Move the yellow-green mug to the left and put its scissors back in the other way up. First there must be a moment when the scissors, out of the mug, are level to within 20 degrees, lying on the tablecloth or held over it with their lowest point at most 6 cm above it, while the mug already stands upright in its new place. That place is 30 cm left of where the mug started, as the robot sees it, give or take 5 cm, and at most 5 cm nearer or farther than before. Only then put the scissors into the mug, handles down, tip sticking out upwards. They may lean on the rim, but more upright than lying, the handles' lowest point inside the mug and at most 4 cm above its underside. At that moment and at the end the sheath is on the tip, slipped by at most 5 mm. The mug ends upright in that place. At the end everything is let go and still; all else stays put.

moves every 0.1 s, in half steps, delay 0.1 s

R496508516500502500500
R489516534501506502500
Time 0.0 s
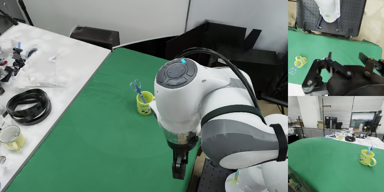C551 R528662317518598500477505403088e636593311

R481528559500508504493
R476536583502512503493
R474538588502512503500
R475540593502510503496
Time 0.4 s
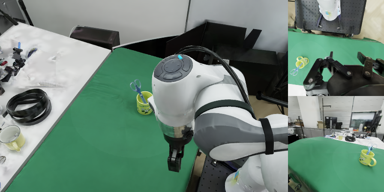C551 R526665323516599499472504404080e634592311

R473540594503510505500
R474542596503510505500
R482530570502506503500
R481530571502506503495
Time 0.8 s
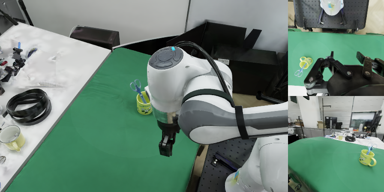C551 R522671336514599498465503406076e630590311

R479530576505506504495
R475536590505508504500
R483528572504506502500
R482530573502506503495
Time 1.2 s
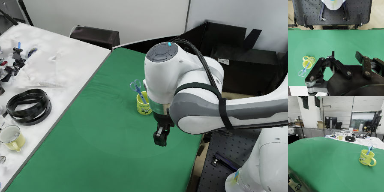C551 R519676345512599498460503408071e625588312

R480532578502506503495
R475536590503508505500
R483528572504506502500
R483530574503506501495
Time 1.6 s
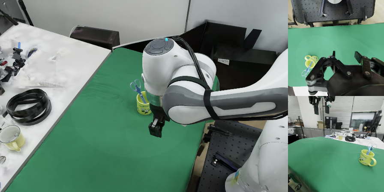C551 R516680355510600498455502411066e620586314

R478532579504506502495
R474534591504508502500
R480524574
R477524577503506501495
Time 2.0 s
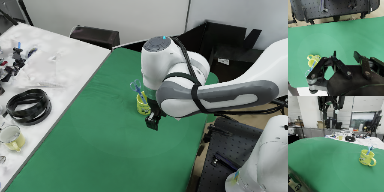C551 R514686364508600498451502413061e614585317

R471524583504506502495
R468528594502508503500
R475522577
R474526579503506501495
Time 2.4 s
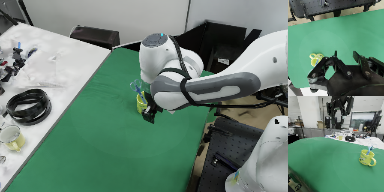C551 R511691374506600498446501416056e607584320

R471528583504506502495
R468532594504508502500
R477522577
R475526581503506501495
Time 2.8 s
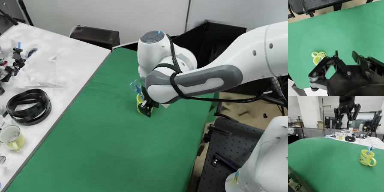C551 R508695384504600498442501419051e600583325

R472528585503506501495
R468534594504508502500
R476526576
R476530578503506501500
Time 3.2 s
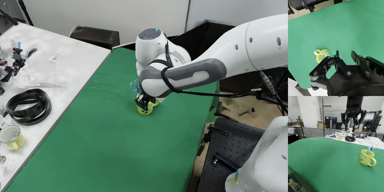C551 R505700394503600499438501422046e592584330

R473534582501506502500
R467538592502508503500
R473530573
R471536574499506503492
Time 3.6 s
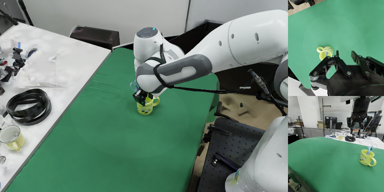C551 R503705404502600500434501425046e585586336

R468540573499506503492
R466544582499508505494
R470534565498506504500
R473538562498506504500
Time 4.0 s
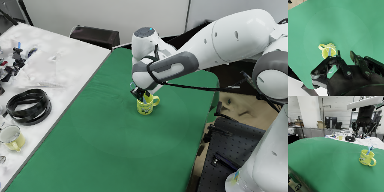C551 R500711413501600501431501427038e578588342

R473534557499506503500
R473534554
R475530549499504503500
R478526542
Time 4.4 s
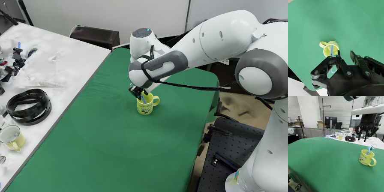C551 R498717420501600501429501430038e572592347

R481518536
R484514532498502504500
R485510530
R486510529
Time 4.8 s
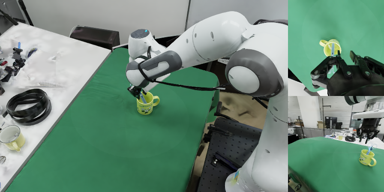C551 R497720423502600500428501431038e569594350

R485510527499502503500
R485512527
R486510524
R489506520
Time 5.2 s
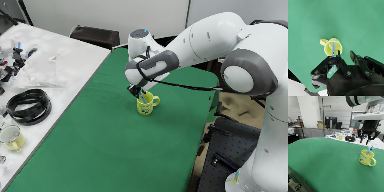C551 R496722425502600500427501432038e567595352

R489502518
R490498515
R491498512
R493498511
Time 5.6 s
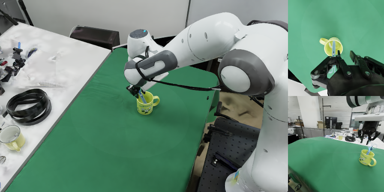C551 R495722426501600500427501432038e566596352

R497500506
hold
hold
hold
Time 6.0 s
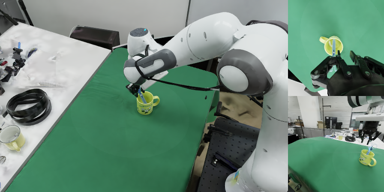C551 R495722428500600500427500432038e566597353

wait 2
R499514498
R499530498
R497556499
R497570499
R497570499
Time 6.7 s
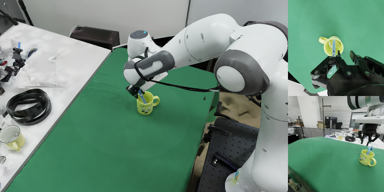C551 R495726428500600500427500432038e564598354

R496564498
R495552496
R495540496
R493530495
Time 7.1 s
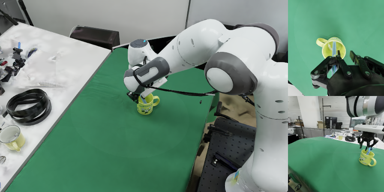C551 R495736428501600500427501432038e560602357

R493522495
R493518495
R493518495
R493518495
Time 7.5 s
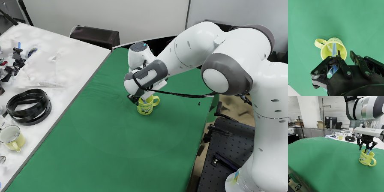C551 R495740428501600500427501432038e559604358

R493520495
R493516495
R494510497
R494506497
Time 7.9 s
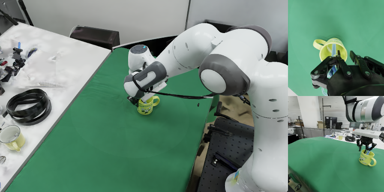C551 R495742428501600500427501432038e558605359

R494502497
R494500497
R494500497
R495500496
R496500498
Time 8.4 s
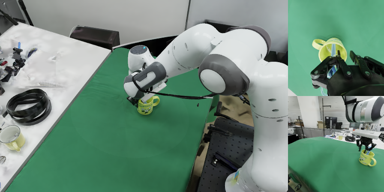C551 R494743428501600500427501432038e558605359

hold
hold
hold
R502500499500500500463
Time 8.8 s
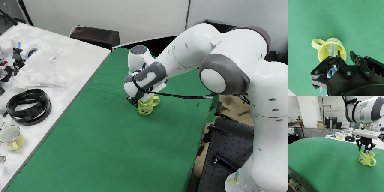C551 R494743428500600500427500432038e558605360

R502500499500500500463
R502500499500500500466
R502500499500500500476
R500500500500500500485
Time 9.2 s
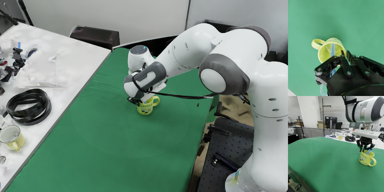C551 R494743428500600500427500432010e558605360

R502500499500500500495
R501502497500500500495
R501500497500500500495
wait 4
R499482494500502500495
R496464489
R484454463500514500495
R472444440500524500495
R471440429499528498495
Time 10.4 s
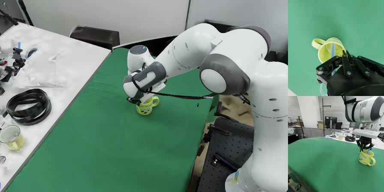C551 R493742427500600500426500432006e558605359

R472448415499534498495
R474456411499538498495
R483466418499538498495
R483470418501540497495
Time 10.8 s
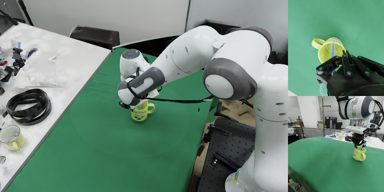C551 R485738415499600499417499445006e557602353

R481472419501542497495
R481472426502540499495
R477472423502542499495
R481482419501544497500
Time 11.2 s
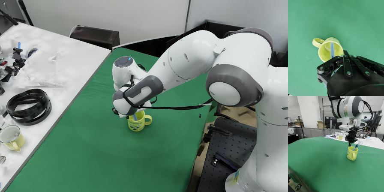C551 R479737403499600499408498460000e557600348

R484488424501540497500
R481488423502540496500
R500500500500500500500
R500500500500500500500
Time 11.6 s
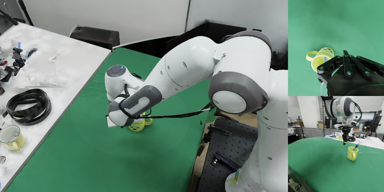C551 R474737391499600499403499476000e556599343

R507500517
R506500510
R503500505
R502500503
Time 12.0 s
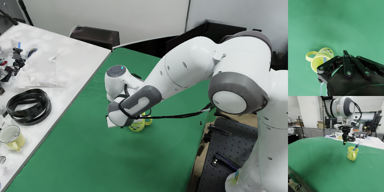C551 R474737391499600498403499475000e555599343

R502500503
R504484507500500500514
R506466510500500500510
R518446527502492499525
R527428540502482499517
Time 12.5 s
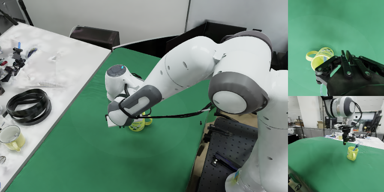C551 R474736392498600499403498475013e556599343

R536436546501472497518
R540452546501466495509
R538470538500468493500
R533484530500470493500
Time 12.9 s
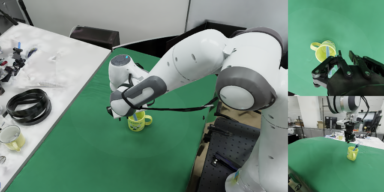C551 R477729399497600499407497463031e560597344

R529488523502474492500
R525488520503476494500
R524488518503478494500
R522488518501482495500
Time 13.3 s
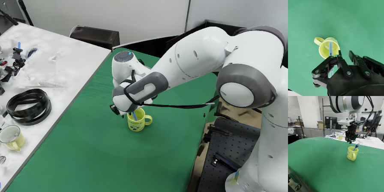C551 R479729402497600499411497454031e561596345

R522488518501484495500
R522488518503484494500
R520488514500486493500
R517488509500490493500
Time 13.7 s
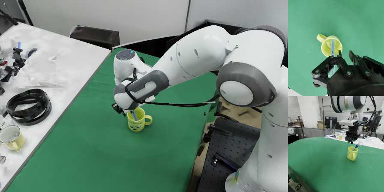C551 R481729404498600499416498446031e561596346

R515488505501494495500
R511488503501496495500
R510488501501496495500
R510488501501496495500
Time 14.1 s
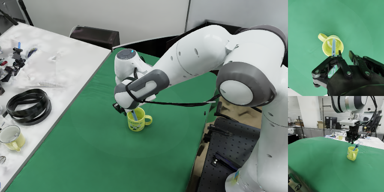C551 R482729405498600499417498445031e562596346

R508488502501498495500
R505488501
R503490501
R500496500
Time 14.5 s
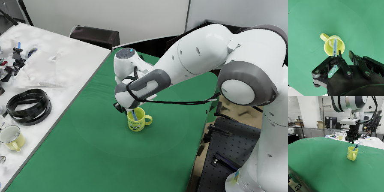C551 R483727405500600500418500442031e562596346

hold
hold
hold
hold
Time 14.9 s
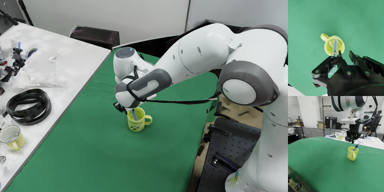C551 R483727405500600500418500443031e563596346

hold
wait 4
R499522498
R498540497
R497556495
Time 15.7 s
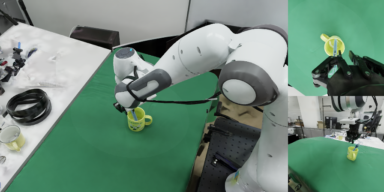C551 R483728405501600500417501444031e562596346

R494560497
R493556500
R491546500
R492534502
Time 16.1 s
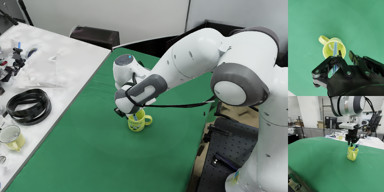C551 R484735404503600500418502443031e559599347

R490526503
R490522503501500506500
R490522503501500506500
R490522503501502506500
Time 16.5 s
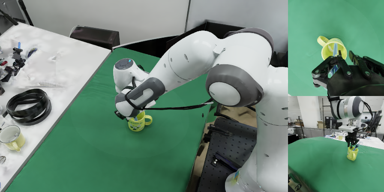C551 R484739404503600500418503443031e557600348

R492524502500502507500
R492520502500502507500
R492514502499502505500
R491508500
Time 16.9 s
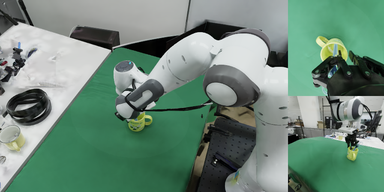C551 R484742404503600500418503443031e555601349

R489504501500500507500
R489504501500500507500
R489504501500502507500
R491504500
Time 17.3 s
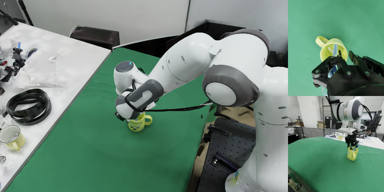C551 R484742404502600500418502443031e555602349

R496504500
hold
hold
hold
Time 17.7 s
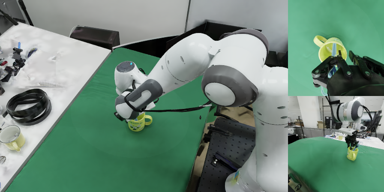C551 R483743404500600500417500444031e555602350

hold
hold
hold
R502498499500500500468
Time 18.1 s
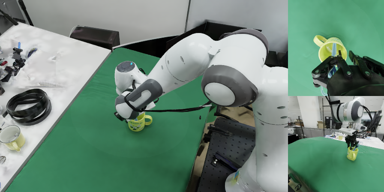C551 R483743404500600500417500444031e555602350

R502498499500500500468
R502498499500500500472
R502498499500500500482
R502498499500500500491
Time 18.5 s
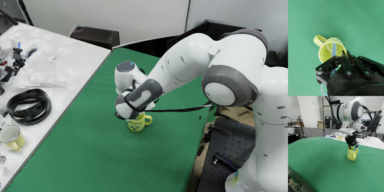C551 R482743404500600500417500444007e555602350

R503500498500500500495
R503500498500500500495
R503500498500500500495
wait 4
R501480495
R500462493499502498495
R488450470499516498495
R476436449502528499495
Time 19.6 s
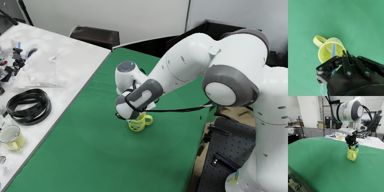C551 R483742404500600500417500444006e555601349

R463442427501542497495
R459452415501550497495
R460466414501554497495
R464474421502556496495
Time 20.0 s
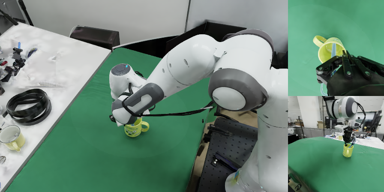C551 R477738393499600499408499460006e556599344

R466478425502556496495
R466478428502558496495
R464476429502556496495
R465478435501554497495
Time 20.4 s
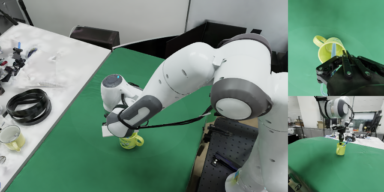C551 R472738380499600499401499485006e555599339

R472478451501542497495
R478488466501534497495
R481498479501526497495
R484506484502522496495
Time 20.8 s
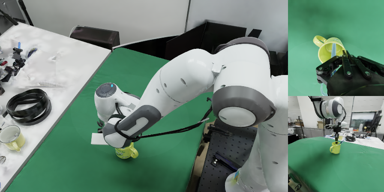C551 R468738371499600499400499504006e553599335

R484510488502518496495
R481510490502516496495
R479504496502512499495
R478504501503510501495
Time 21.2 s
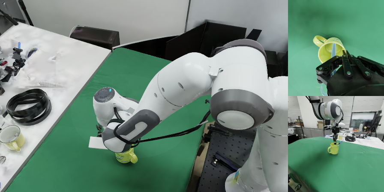C551 R468740368501600499401501510006e552600335

R476504507503508501495
R477508508503508501495
R478510506503506501495
R476506507504506500495
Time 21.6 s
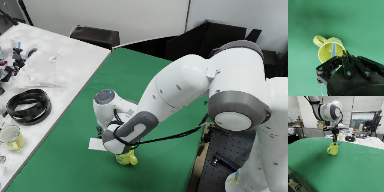C551 R468742368501600499401501512006e551601334

R476500507504506500495
R478500506504506500495
R478500506504506500495
R478500506504504500495
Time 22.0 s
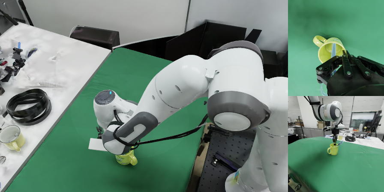C551 R468743368501600499401501512006e551601334

R478500506
R479500507
R483500507
R490500506
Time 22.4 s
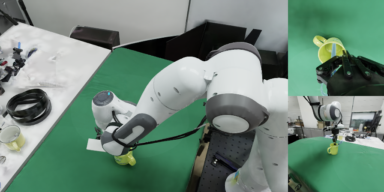C551 R466743368500600500401500514006e550602334

R497500506
R502502503
R506502503
R505502501
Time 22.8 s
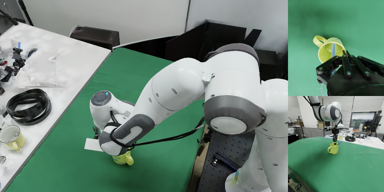C551 R464743368500600500401500514006e549602333

R505502501
R505502501
R505500501
R505500501
R505500501
R505500501
R505500501
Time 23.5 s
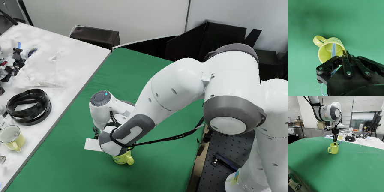C551 R465743368500600501401500514006e549602333

R504500500
R504500500
hold
R504500500498500501529
R504500500498500501529
R503500498498500501526
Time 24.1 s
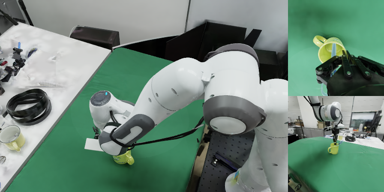C551 R465743369501600501401501514012e549602334

R500500496498500501517
R498498492498500501508
R498498492
R498498492
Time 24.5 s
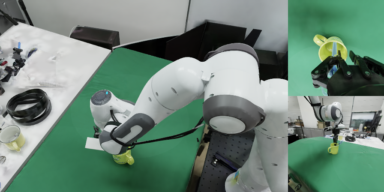C551 R466743369501600501401501515035e549602334

R498498492
R499498494
R500498496
hold
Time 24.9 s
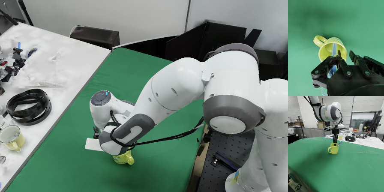C551 R465743369501600500401501514035e549602334

hold
R500478500
R500458500
R503420501509504500505
R506388506519508496505
R521394520534508495516
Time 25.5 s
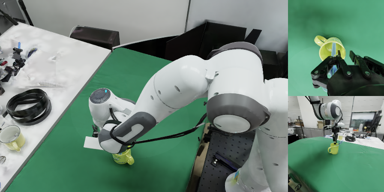C551 R465740368500600500401500514036e550601334

R536412530544508493512
R547442538548506491522
R550466538546504492513
R540478534538502494512
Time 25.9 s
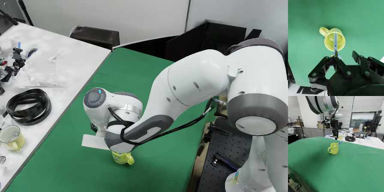C551 R468725373504598521401501517057e558595329

R534482531532502496514
R528482528528502496511
R522480527526502497508
R519480521522502499500
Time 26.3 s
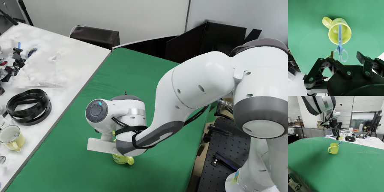C551 R473724377508593536402501517076e560594327

R515480519521500500500
R514480517518500499500
R514480517518500499500
R513482515518500499500
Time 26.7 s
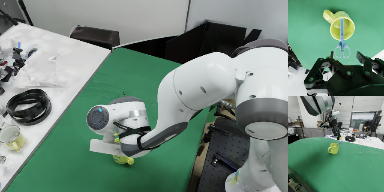C551 R475723380509590544402501518076e561593326

R509484511513500499500
R506486506510500501500
R502488503505500501500
R500488504505500501500
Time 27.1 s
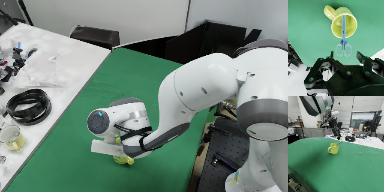C551 R476722381510587547402502518076e561593325

R500488504
R500488504
R501488502
R500492500
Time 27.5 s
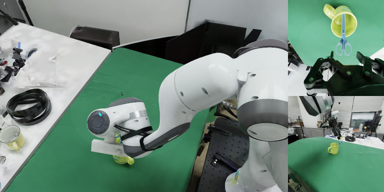C551 R476721381510587549402501518076e562593325

R502496499
hold
hold
hold
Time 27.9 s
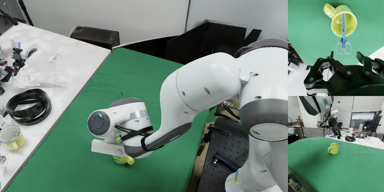C551 R476720381510586549402501518076e562593325

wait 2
R500512507503498501500
R502522512
R502532515
R498538517
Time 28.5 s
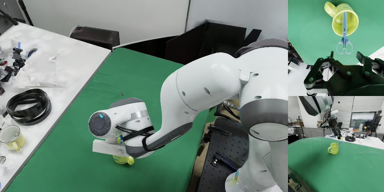C551 R478721382510586550402501518076e562593325

R492540518501498502500
R489538518
R488534516
R488532516
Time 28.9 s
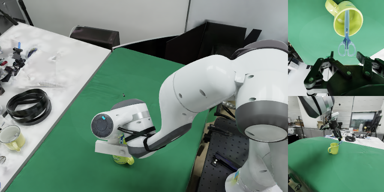C551 R479724383511585551402501518076e561594325

R487530517
R488530519
R487528517
R487524514
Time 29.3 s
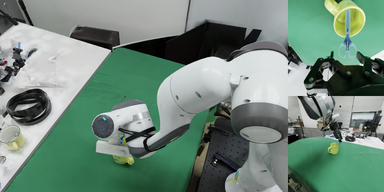C551 R479726384511585551402502518076e559594325

R485520511
R486518508
R486516508
R486516508
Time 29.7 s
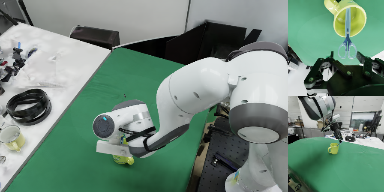C551 R479727385510585551402501518076e558595325

R487514510
R488510507
R489504504
R489498501
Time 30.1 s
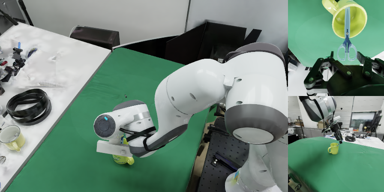C551 R479730386509586551402500517076e557596325

R493496500
R496498498
hold
R502500496
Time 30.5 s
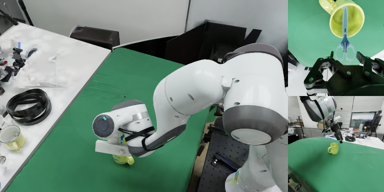C551 R477729387509585551401500517076e556596325

R503500498
R504500500
R504498500
R504498500
R504498500
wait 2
R503498498502500499460
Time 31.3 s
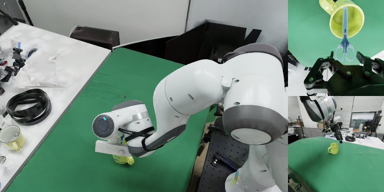C551 R477730386509586551401500517076e556596325

R503498498502500499460
R502498499502500499460
R502498499500500500460
R502498499500500500460
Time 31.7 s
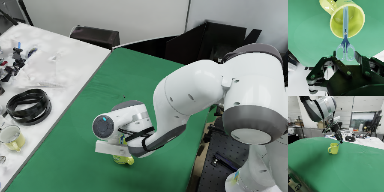C551 R477730386509585551401500517062e556596325

R502498499500500500460
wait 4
R502480503497500499490
R503460510496500500490
R506444531483500503490
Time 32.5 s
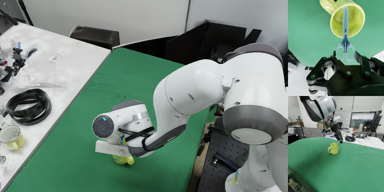C551 R478729387509585552402500517062e557596326

R508434551469498506490
R514444568456498507490
R514458577448498509490
R510478582445496513490
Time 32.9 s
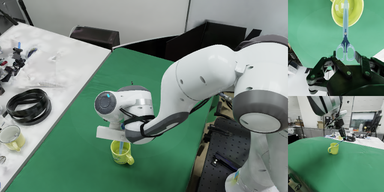C551 R480721394509591540402502519062e562593330

R504494583445496513490
R498514584451494514490
R494528586454496512490
R489536578462496510490
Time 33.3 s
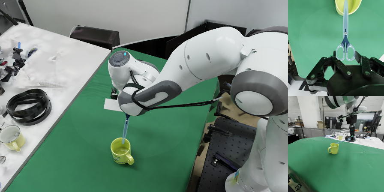C551 R485718406504599514402501519062e565593338

R486550577464496509490
R483560579466496508490
R483566583466496508490
R483582574468498509490
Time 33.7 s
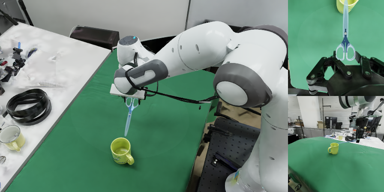C551 R487723416501600496402502518062e560598347

R478594563471498510490
R478606550474498510490
R474612535477498508490
R474610527482500508490
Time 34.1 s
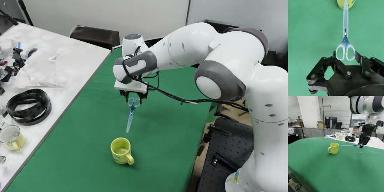C551 R488735423500598482402503517062e554606357

R474602519486500508490
R475582517489500509490
R478570517492500509490
R479558519493500508490
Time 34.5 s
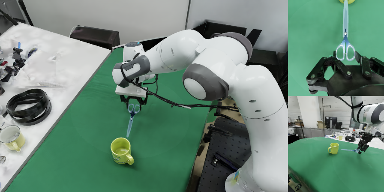C551 R488748423500597475401504517062e549615363

R481552520493502508490
R481546520496502509490
R483542519496502509490
R483534519496502509490
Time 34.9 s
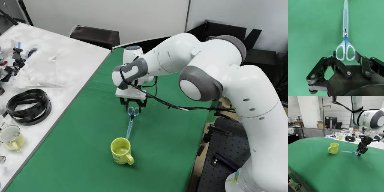C551 R487753424499596473401504517062e547618366

R485534518498502508490
R486534520498502508490
R485534518500502507490
R485534518500502507490
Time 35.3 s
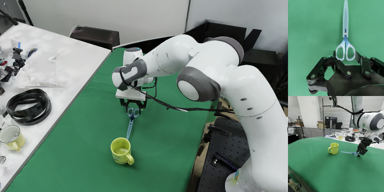C551 R487757424499596472401504516062e547621367

R485530518500502509490
R486524520500502509490
R486520520500502509490
R487518521500502509490
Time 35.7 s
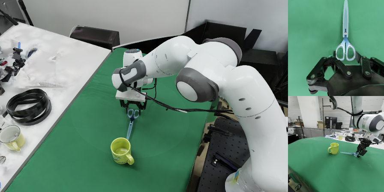C551 R487758423500596471401505516062e546622367

R487518521500502509490
R486520520500502509490
R489518518501502506490
R494514513
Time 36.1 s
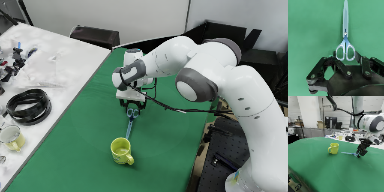C551 R486759424498596471401503517062e546623368

R495508507
R495502503
R497498499
R499496498
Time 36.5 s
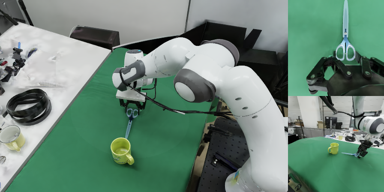C551 R485761426496596471401501517062e545625369

R501496497
R503496498
R503498498
R503498498
R503498498
R503498498
R503498498
R503498498500500500514
R503498498500500500514
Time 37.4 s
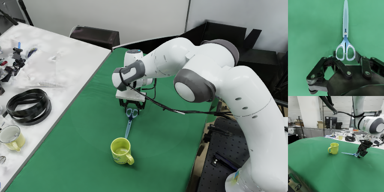C551 R485761426496596471401501517062e545625369

R503498498500500500514
R503498498500500500507
R503498498
R503498498
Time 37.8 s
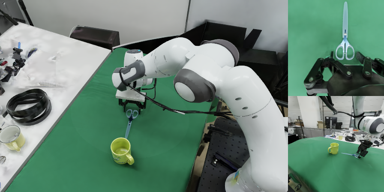C551 R485761426496596471401501517076e545625369

R503498498
R503498498
R503498498
R503498498
hold
R501482497504500500500
R499466498509500500500
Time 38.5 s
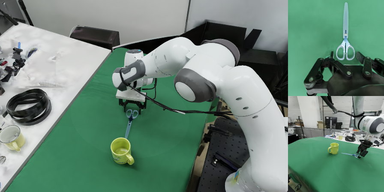C551 R485760426496596471402501517076e546624369

R498450488521500497493
R499442478531500494493
R501450465541500488485
R504460454547500485490
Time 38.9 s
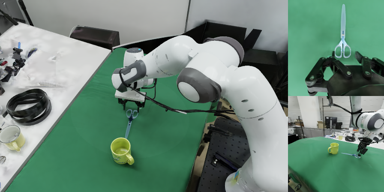C551 R483755426494598481402498517067e546618363

R505470453547502485482
R507478457543502487490
R511482471535502489493
R511484482530502492492
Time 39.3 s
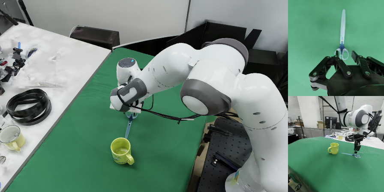C551 R482751418500600503401499517048e544611350

R508484491527502494492
R506482494527502494492
R503482494524502493500
R498484492522502494500
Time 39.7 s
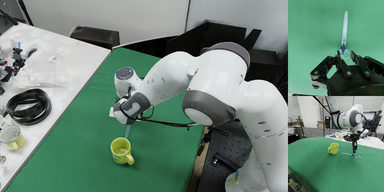C551 R483749416502599515402500518039e543609342

R495484491522500494500
R495486496516500496500
R495490503511500496500
R495492507508500498500
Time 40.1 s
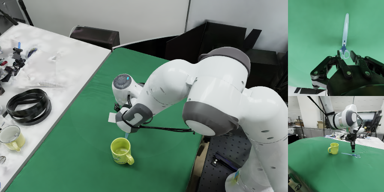C551 R484748413504597522402500518039e542609336

R496492514506500499500
R494492513506500499500
R493492511506500499500
R491494508
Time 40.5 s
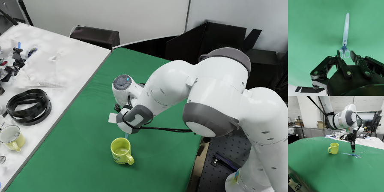C551 R484748414505597524402500518039e542609335

R491496505
R492496502
R493498504
R496498505
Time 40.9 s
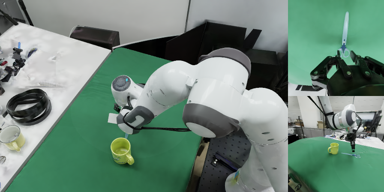C551 R483747414505597526402500518039e542609335

R498500504
hold
hold
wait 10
R497510486
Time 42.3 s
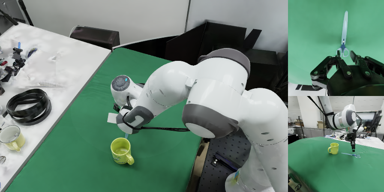C551 R483747414505596526402500518039e542609335

R494518473
R491532457
R490538446
R490540446
R493532456
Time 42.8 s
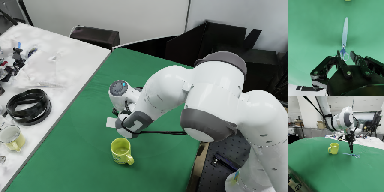C551 R482751410507596526402502518039e540610333

R496530468
R497528479
R499526482500502507500
R498524485500502507500
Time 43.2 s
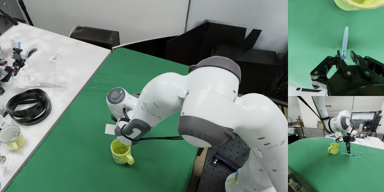C551 R481755405508596526402503518039e538613332

R498518488500502507500
R498518488500502507500
R496518489500502507500
R496520489500502507500
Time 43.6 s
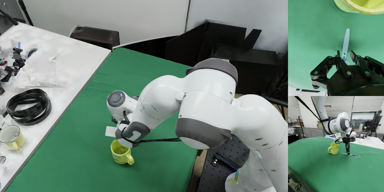C551 R482757405508596526402503518039e537614331

R496520489498502508500
R495514491498504508500
R496510493498504508500
R494506494498504508500
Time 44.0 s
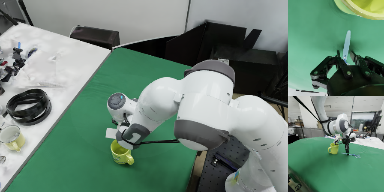C551 R482759404508596526402504518039e536615331

R494504494498502508500
R492504493498502508500
R497504495499502505500
R501504495
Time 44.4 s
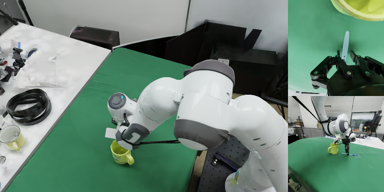C551 R481760404506596526402501519039e536615332

R504502495
R505500497
R503498498
hold
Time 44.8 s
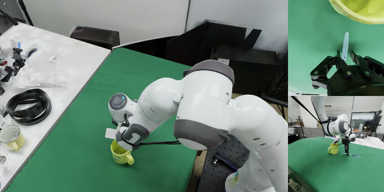C551 R481760403505596526402500520039e536615332

hold
hold
hold
hold
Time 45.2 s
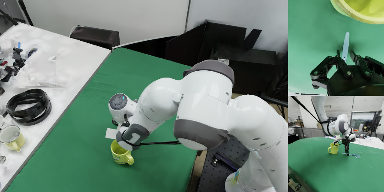C551 R481760403505596526402500519039e536615332

hold
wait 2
R500496500500500500460
R500496500500500500460
R502498499500500500464
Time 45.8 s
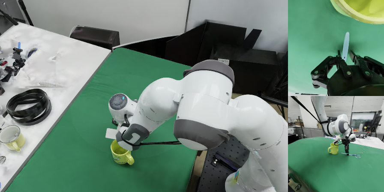C551 R481760403505596526402500519031e536615332

R502498499500500500473
R502498499500500500483
R502500499500500500485
R502500499500500500485
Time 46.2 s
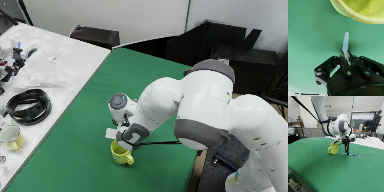C551 R481760403505597526402500519015e536615332

R502500499500500500485
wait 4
R498480501498500501490
R498460501
R500422496483500503490
R501390490470500503490
R502368480455500505490
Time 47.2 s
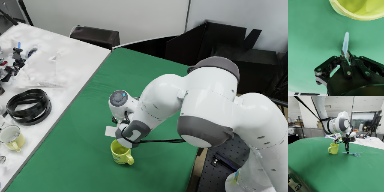C551 R480755403504597523402500519015e540611333

R500354475448500509490
R494358465444500511490
R490368458446500510490
R485386446446500510490
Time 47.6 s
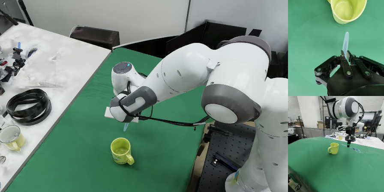C551 R481738401501600502402500519015e552601338

R482402441448498509490
R480412437448498509490
R481416439448500506490
R483420445450500505490
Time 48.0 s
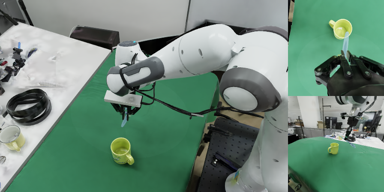C551 R480719390493596471402499519015e563595342

R483420450452500504490
R485436465463500503490
R486452476470502501490
R490474490481502499490
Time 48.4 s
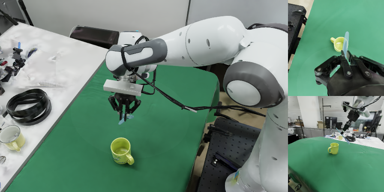C551 R478708381489586451402498518015e565594343

R494488497489502497490
R495498503494502494490
R496500505496502493490
R494500506497502495490
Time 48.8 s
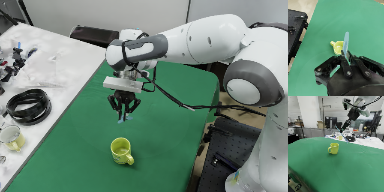C551 R478705379488584446402498518015e566594344

R495500507497502495490
R494502510497502495490
R496506509499502494490
R495508507499502494490
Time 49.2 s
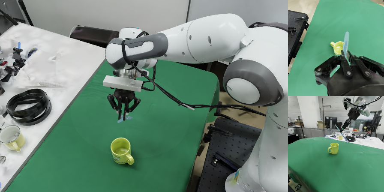C551 R478704379488583445402498518015e566594344

R498508504
R498506501
hold
hold
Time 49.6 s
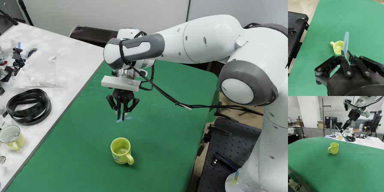C551 R477706380490583445402500519015e564595345

R505496501
R505498501
R505498501
R507498500
R507498500
R504498500
R504498500
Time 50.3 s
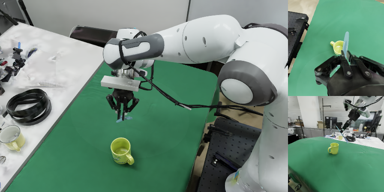C551 R477706381490583445402501519015e563595345

R503496498
R503496498
R501494486494500501490
R499494473486502503490
R492490449472502507490
R483488429460504511490
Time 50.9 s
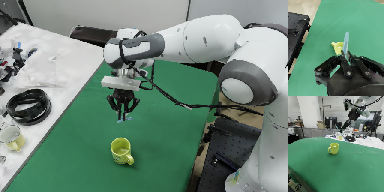C551 R478705379491581442402502518015e563595346

R474492414457502513490
R470500407460502514490
R474510427470502512490
R473524433481502511490
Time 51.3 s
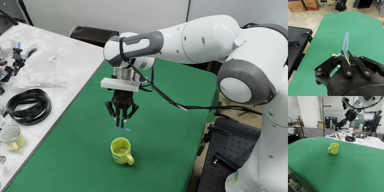C551 R476702367489569428402503518015e563596346

R475534436487502510490
R477548451492502509490
R478562469495502507490
R479572487500504507490
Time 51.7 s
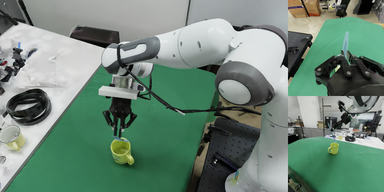C551 R475705358489564424402504517015e561597346

R479576496500504507490
R481574499500506509490
R482572501500506509490
R482572501500504509490
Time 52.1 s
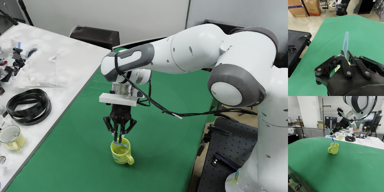C551 R474713357490564424402504517015e558599348

R482570501500504509490
R482570501500504507490
R482566501500504507490
R481556504500504507490
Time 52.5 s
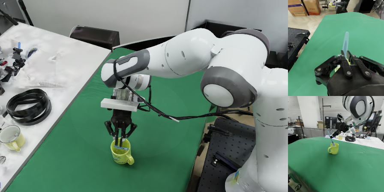C551 R475721357489563423401504517015e554602349

R481550504500504509490
R481544506500506509490
R481540506502506508490
R483538507501506506490
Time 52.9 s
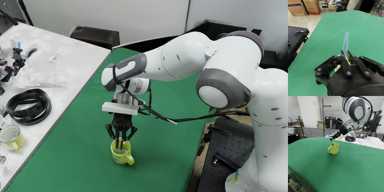C551 R475726357489563423401504517015e552604350

R485536506500504507490
R485538506500504507490
R485538506500504507490
R485534506501504506490
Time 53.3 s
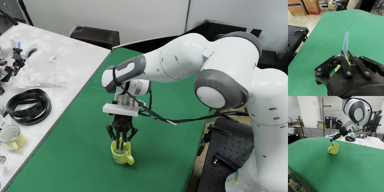C551 R475728357489563423402504517015e551605350

R482530505501504506490
R482524505502504508490
R482522505500504509490
R482522505500504509490
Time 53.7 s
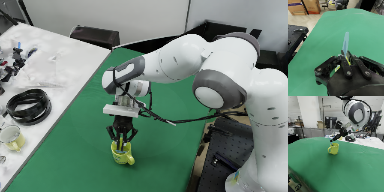C551 R475729357489563423401504517015e551606351

R482522505500506507490
R486520503500504504490
R490514503
R492504502
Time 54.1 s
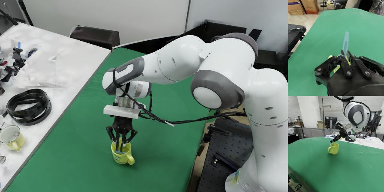C551 R474731358487563424402502518015e550607351

R494498501
R497496502
R498496501
hold
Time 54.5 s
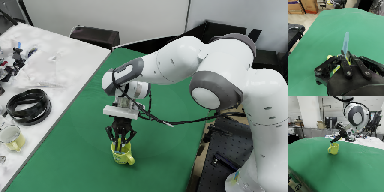C551 R473732358486563424402501519015e549607352

hold
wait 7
R502498499500500500519
R503498498500500500519
R503498498500500500519
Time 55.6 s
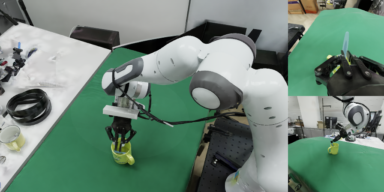C551 R473732358486563424402500519019e549607352

R503498498500500500510
hold
hold
hold
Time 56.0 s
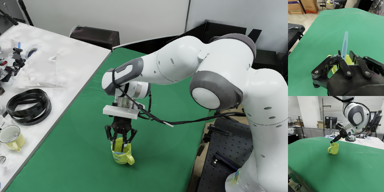C551 R473732358486563424402500519034e549607352

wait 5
R503488510500500500511
R505476520500500500511
R508450534506500499528
R512428546510500497520
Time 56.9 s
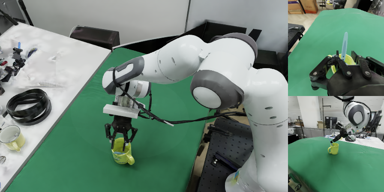C551 R473731359485563424402500519046e551606352

R515410551518498495534
R518402547525498491525
R516416537522498490523
R516434523520498491514
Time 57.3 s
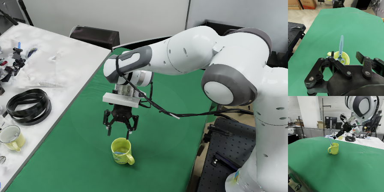C551 R473718367484569429402498520078e556601350

R516468512514498492505
R515492505508498493500
R514508504505498493500
R511514507505498493500
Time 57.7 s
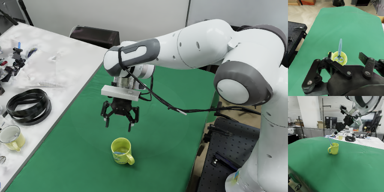C551 R474711368485573433402498520088e561597347

R508512507505498493500
R507510508505498493500
R504510507504498495500
R500508504
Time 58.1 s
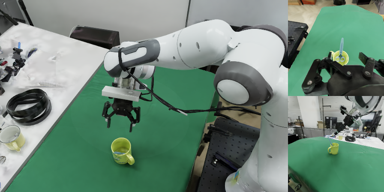C551 R475711368486573433402499519088e561597347

R499506505
R496504505
R496504505
R496504505
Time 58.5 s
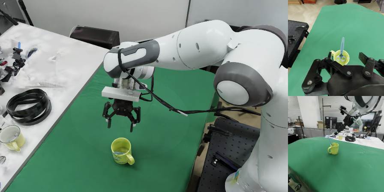C551 R476712368488574434402500519088e561597346

R495502503
R495502503
R495500503
R495498503
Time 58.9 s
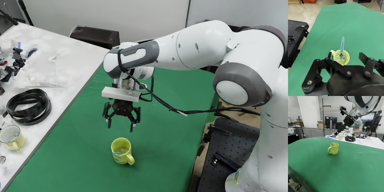C551 R476712369488574434402501519088e561597346

hold
hold
hold
hold
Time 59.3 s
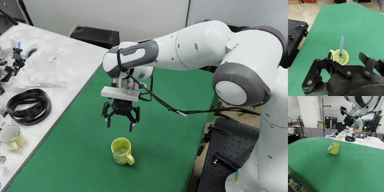C551 R475712369488575435402500519088e560597346

hold
hold
hold
hold
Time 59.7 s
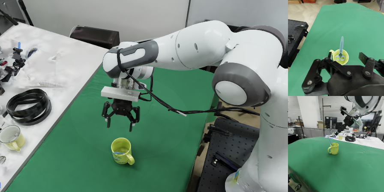C551 R475712369488575435402500519088e560597346

hold
hold
hold
hold
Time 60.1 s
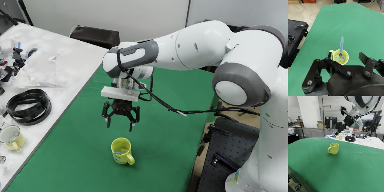C551 R475712369488575435402500519088e560597346

hold
hold
hold
hold
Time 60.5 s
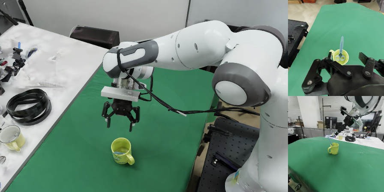C551 R475712369488575435402500519088e560597346

done
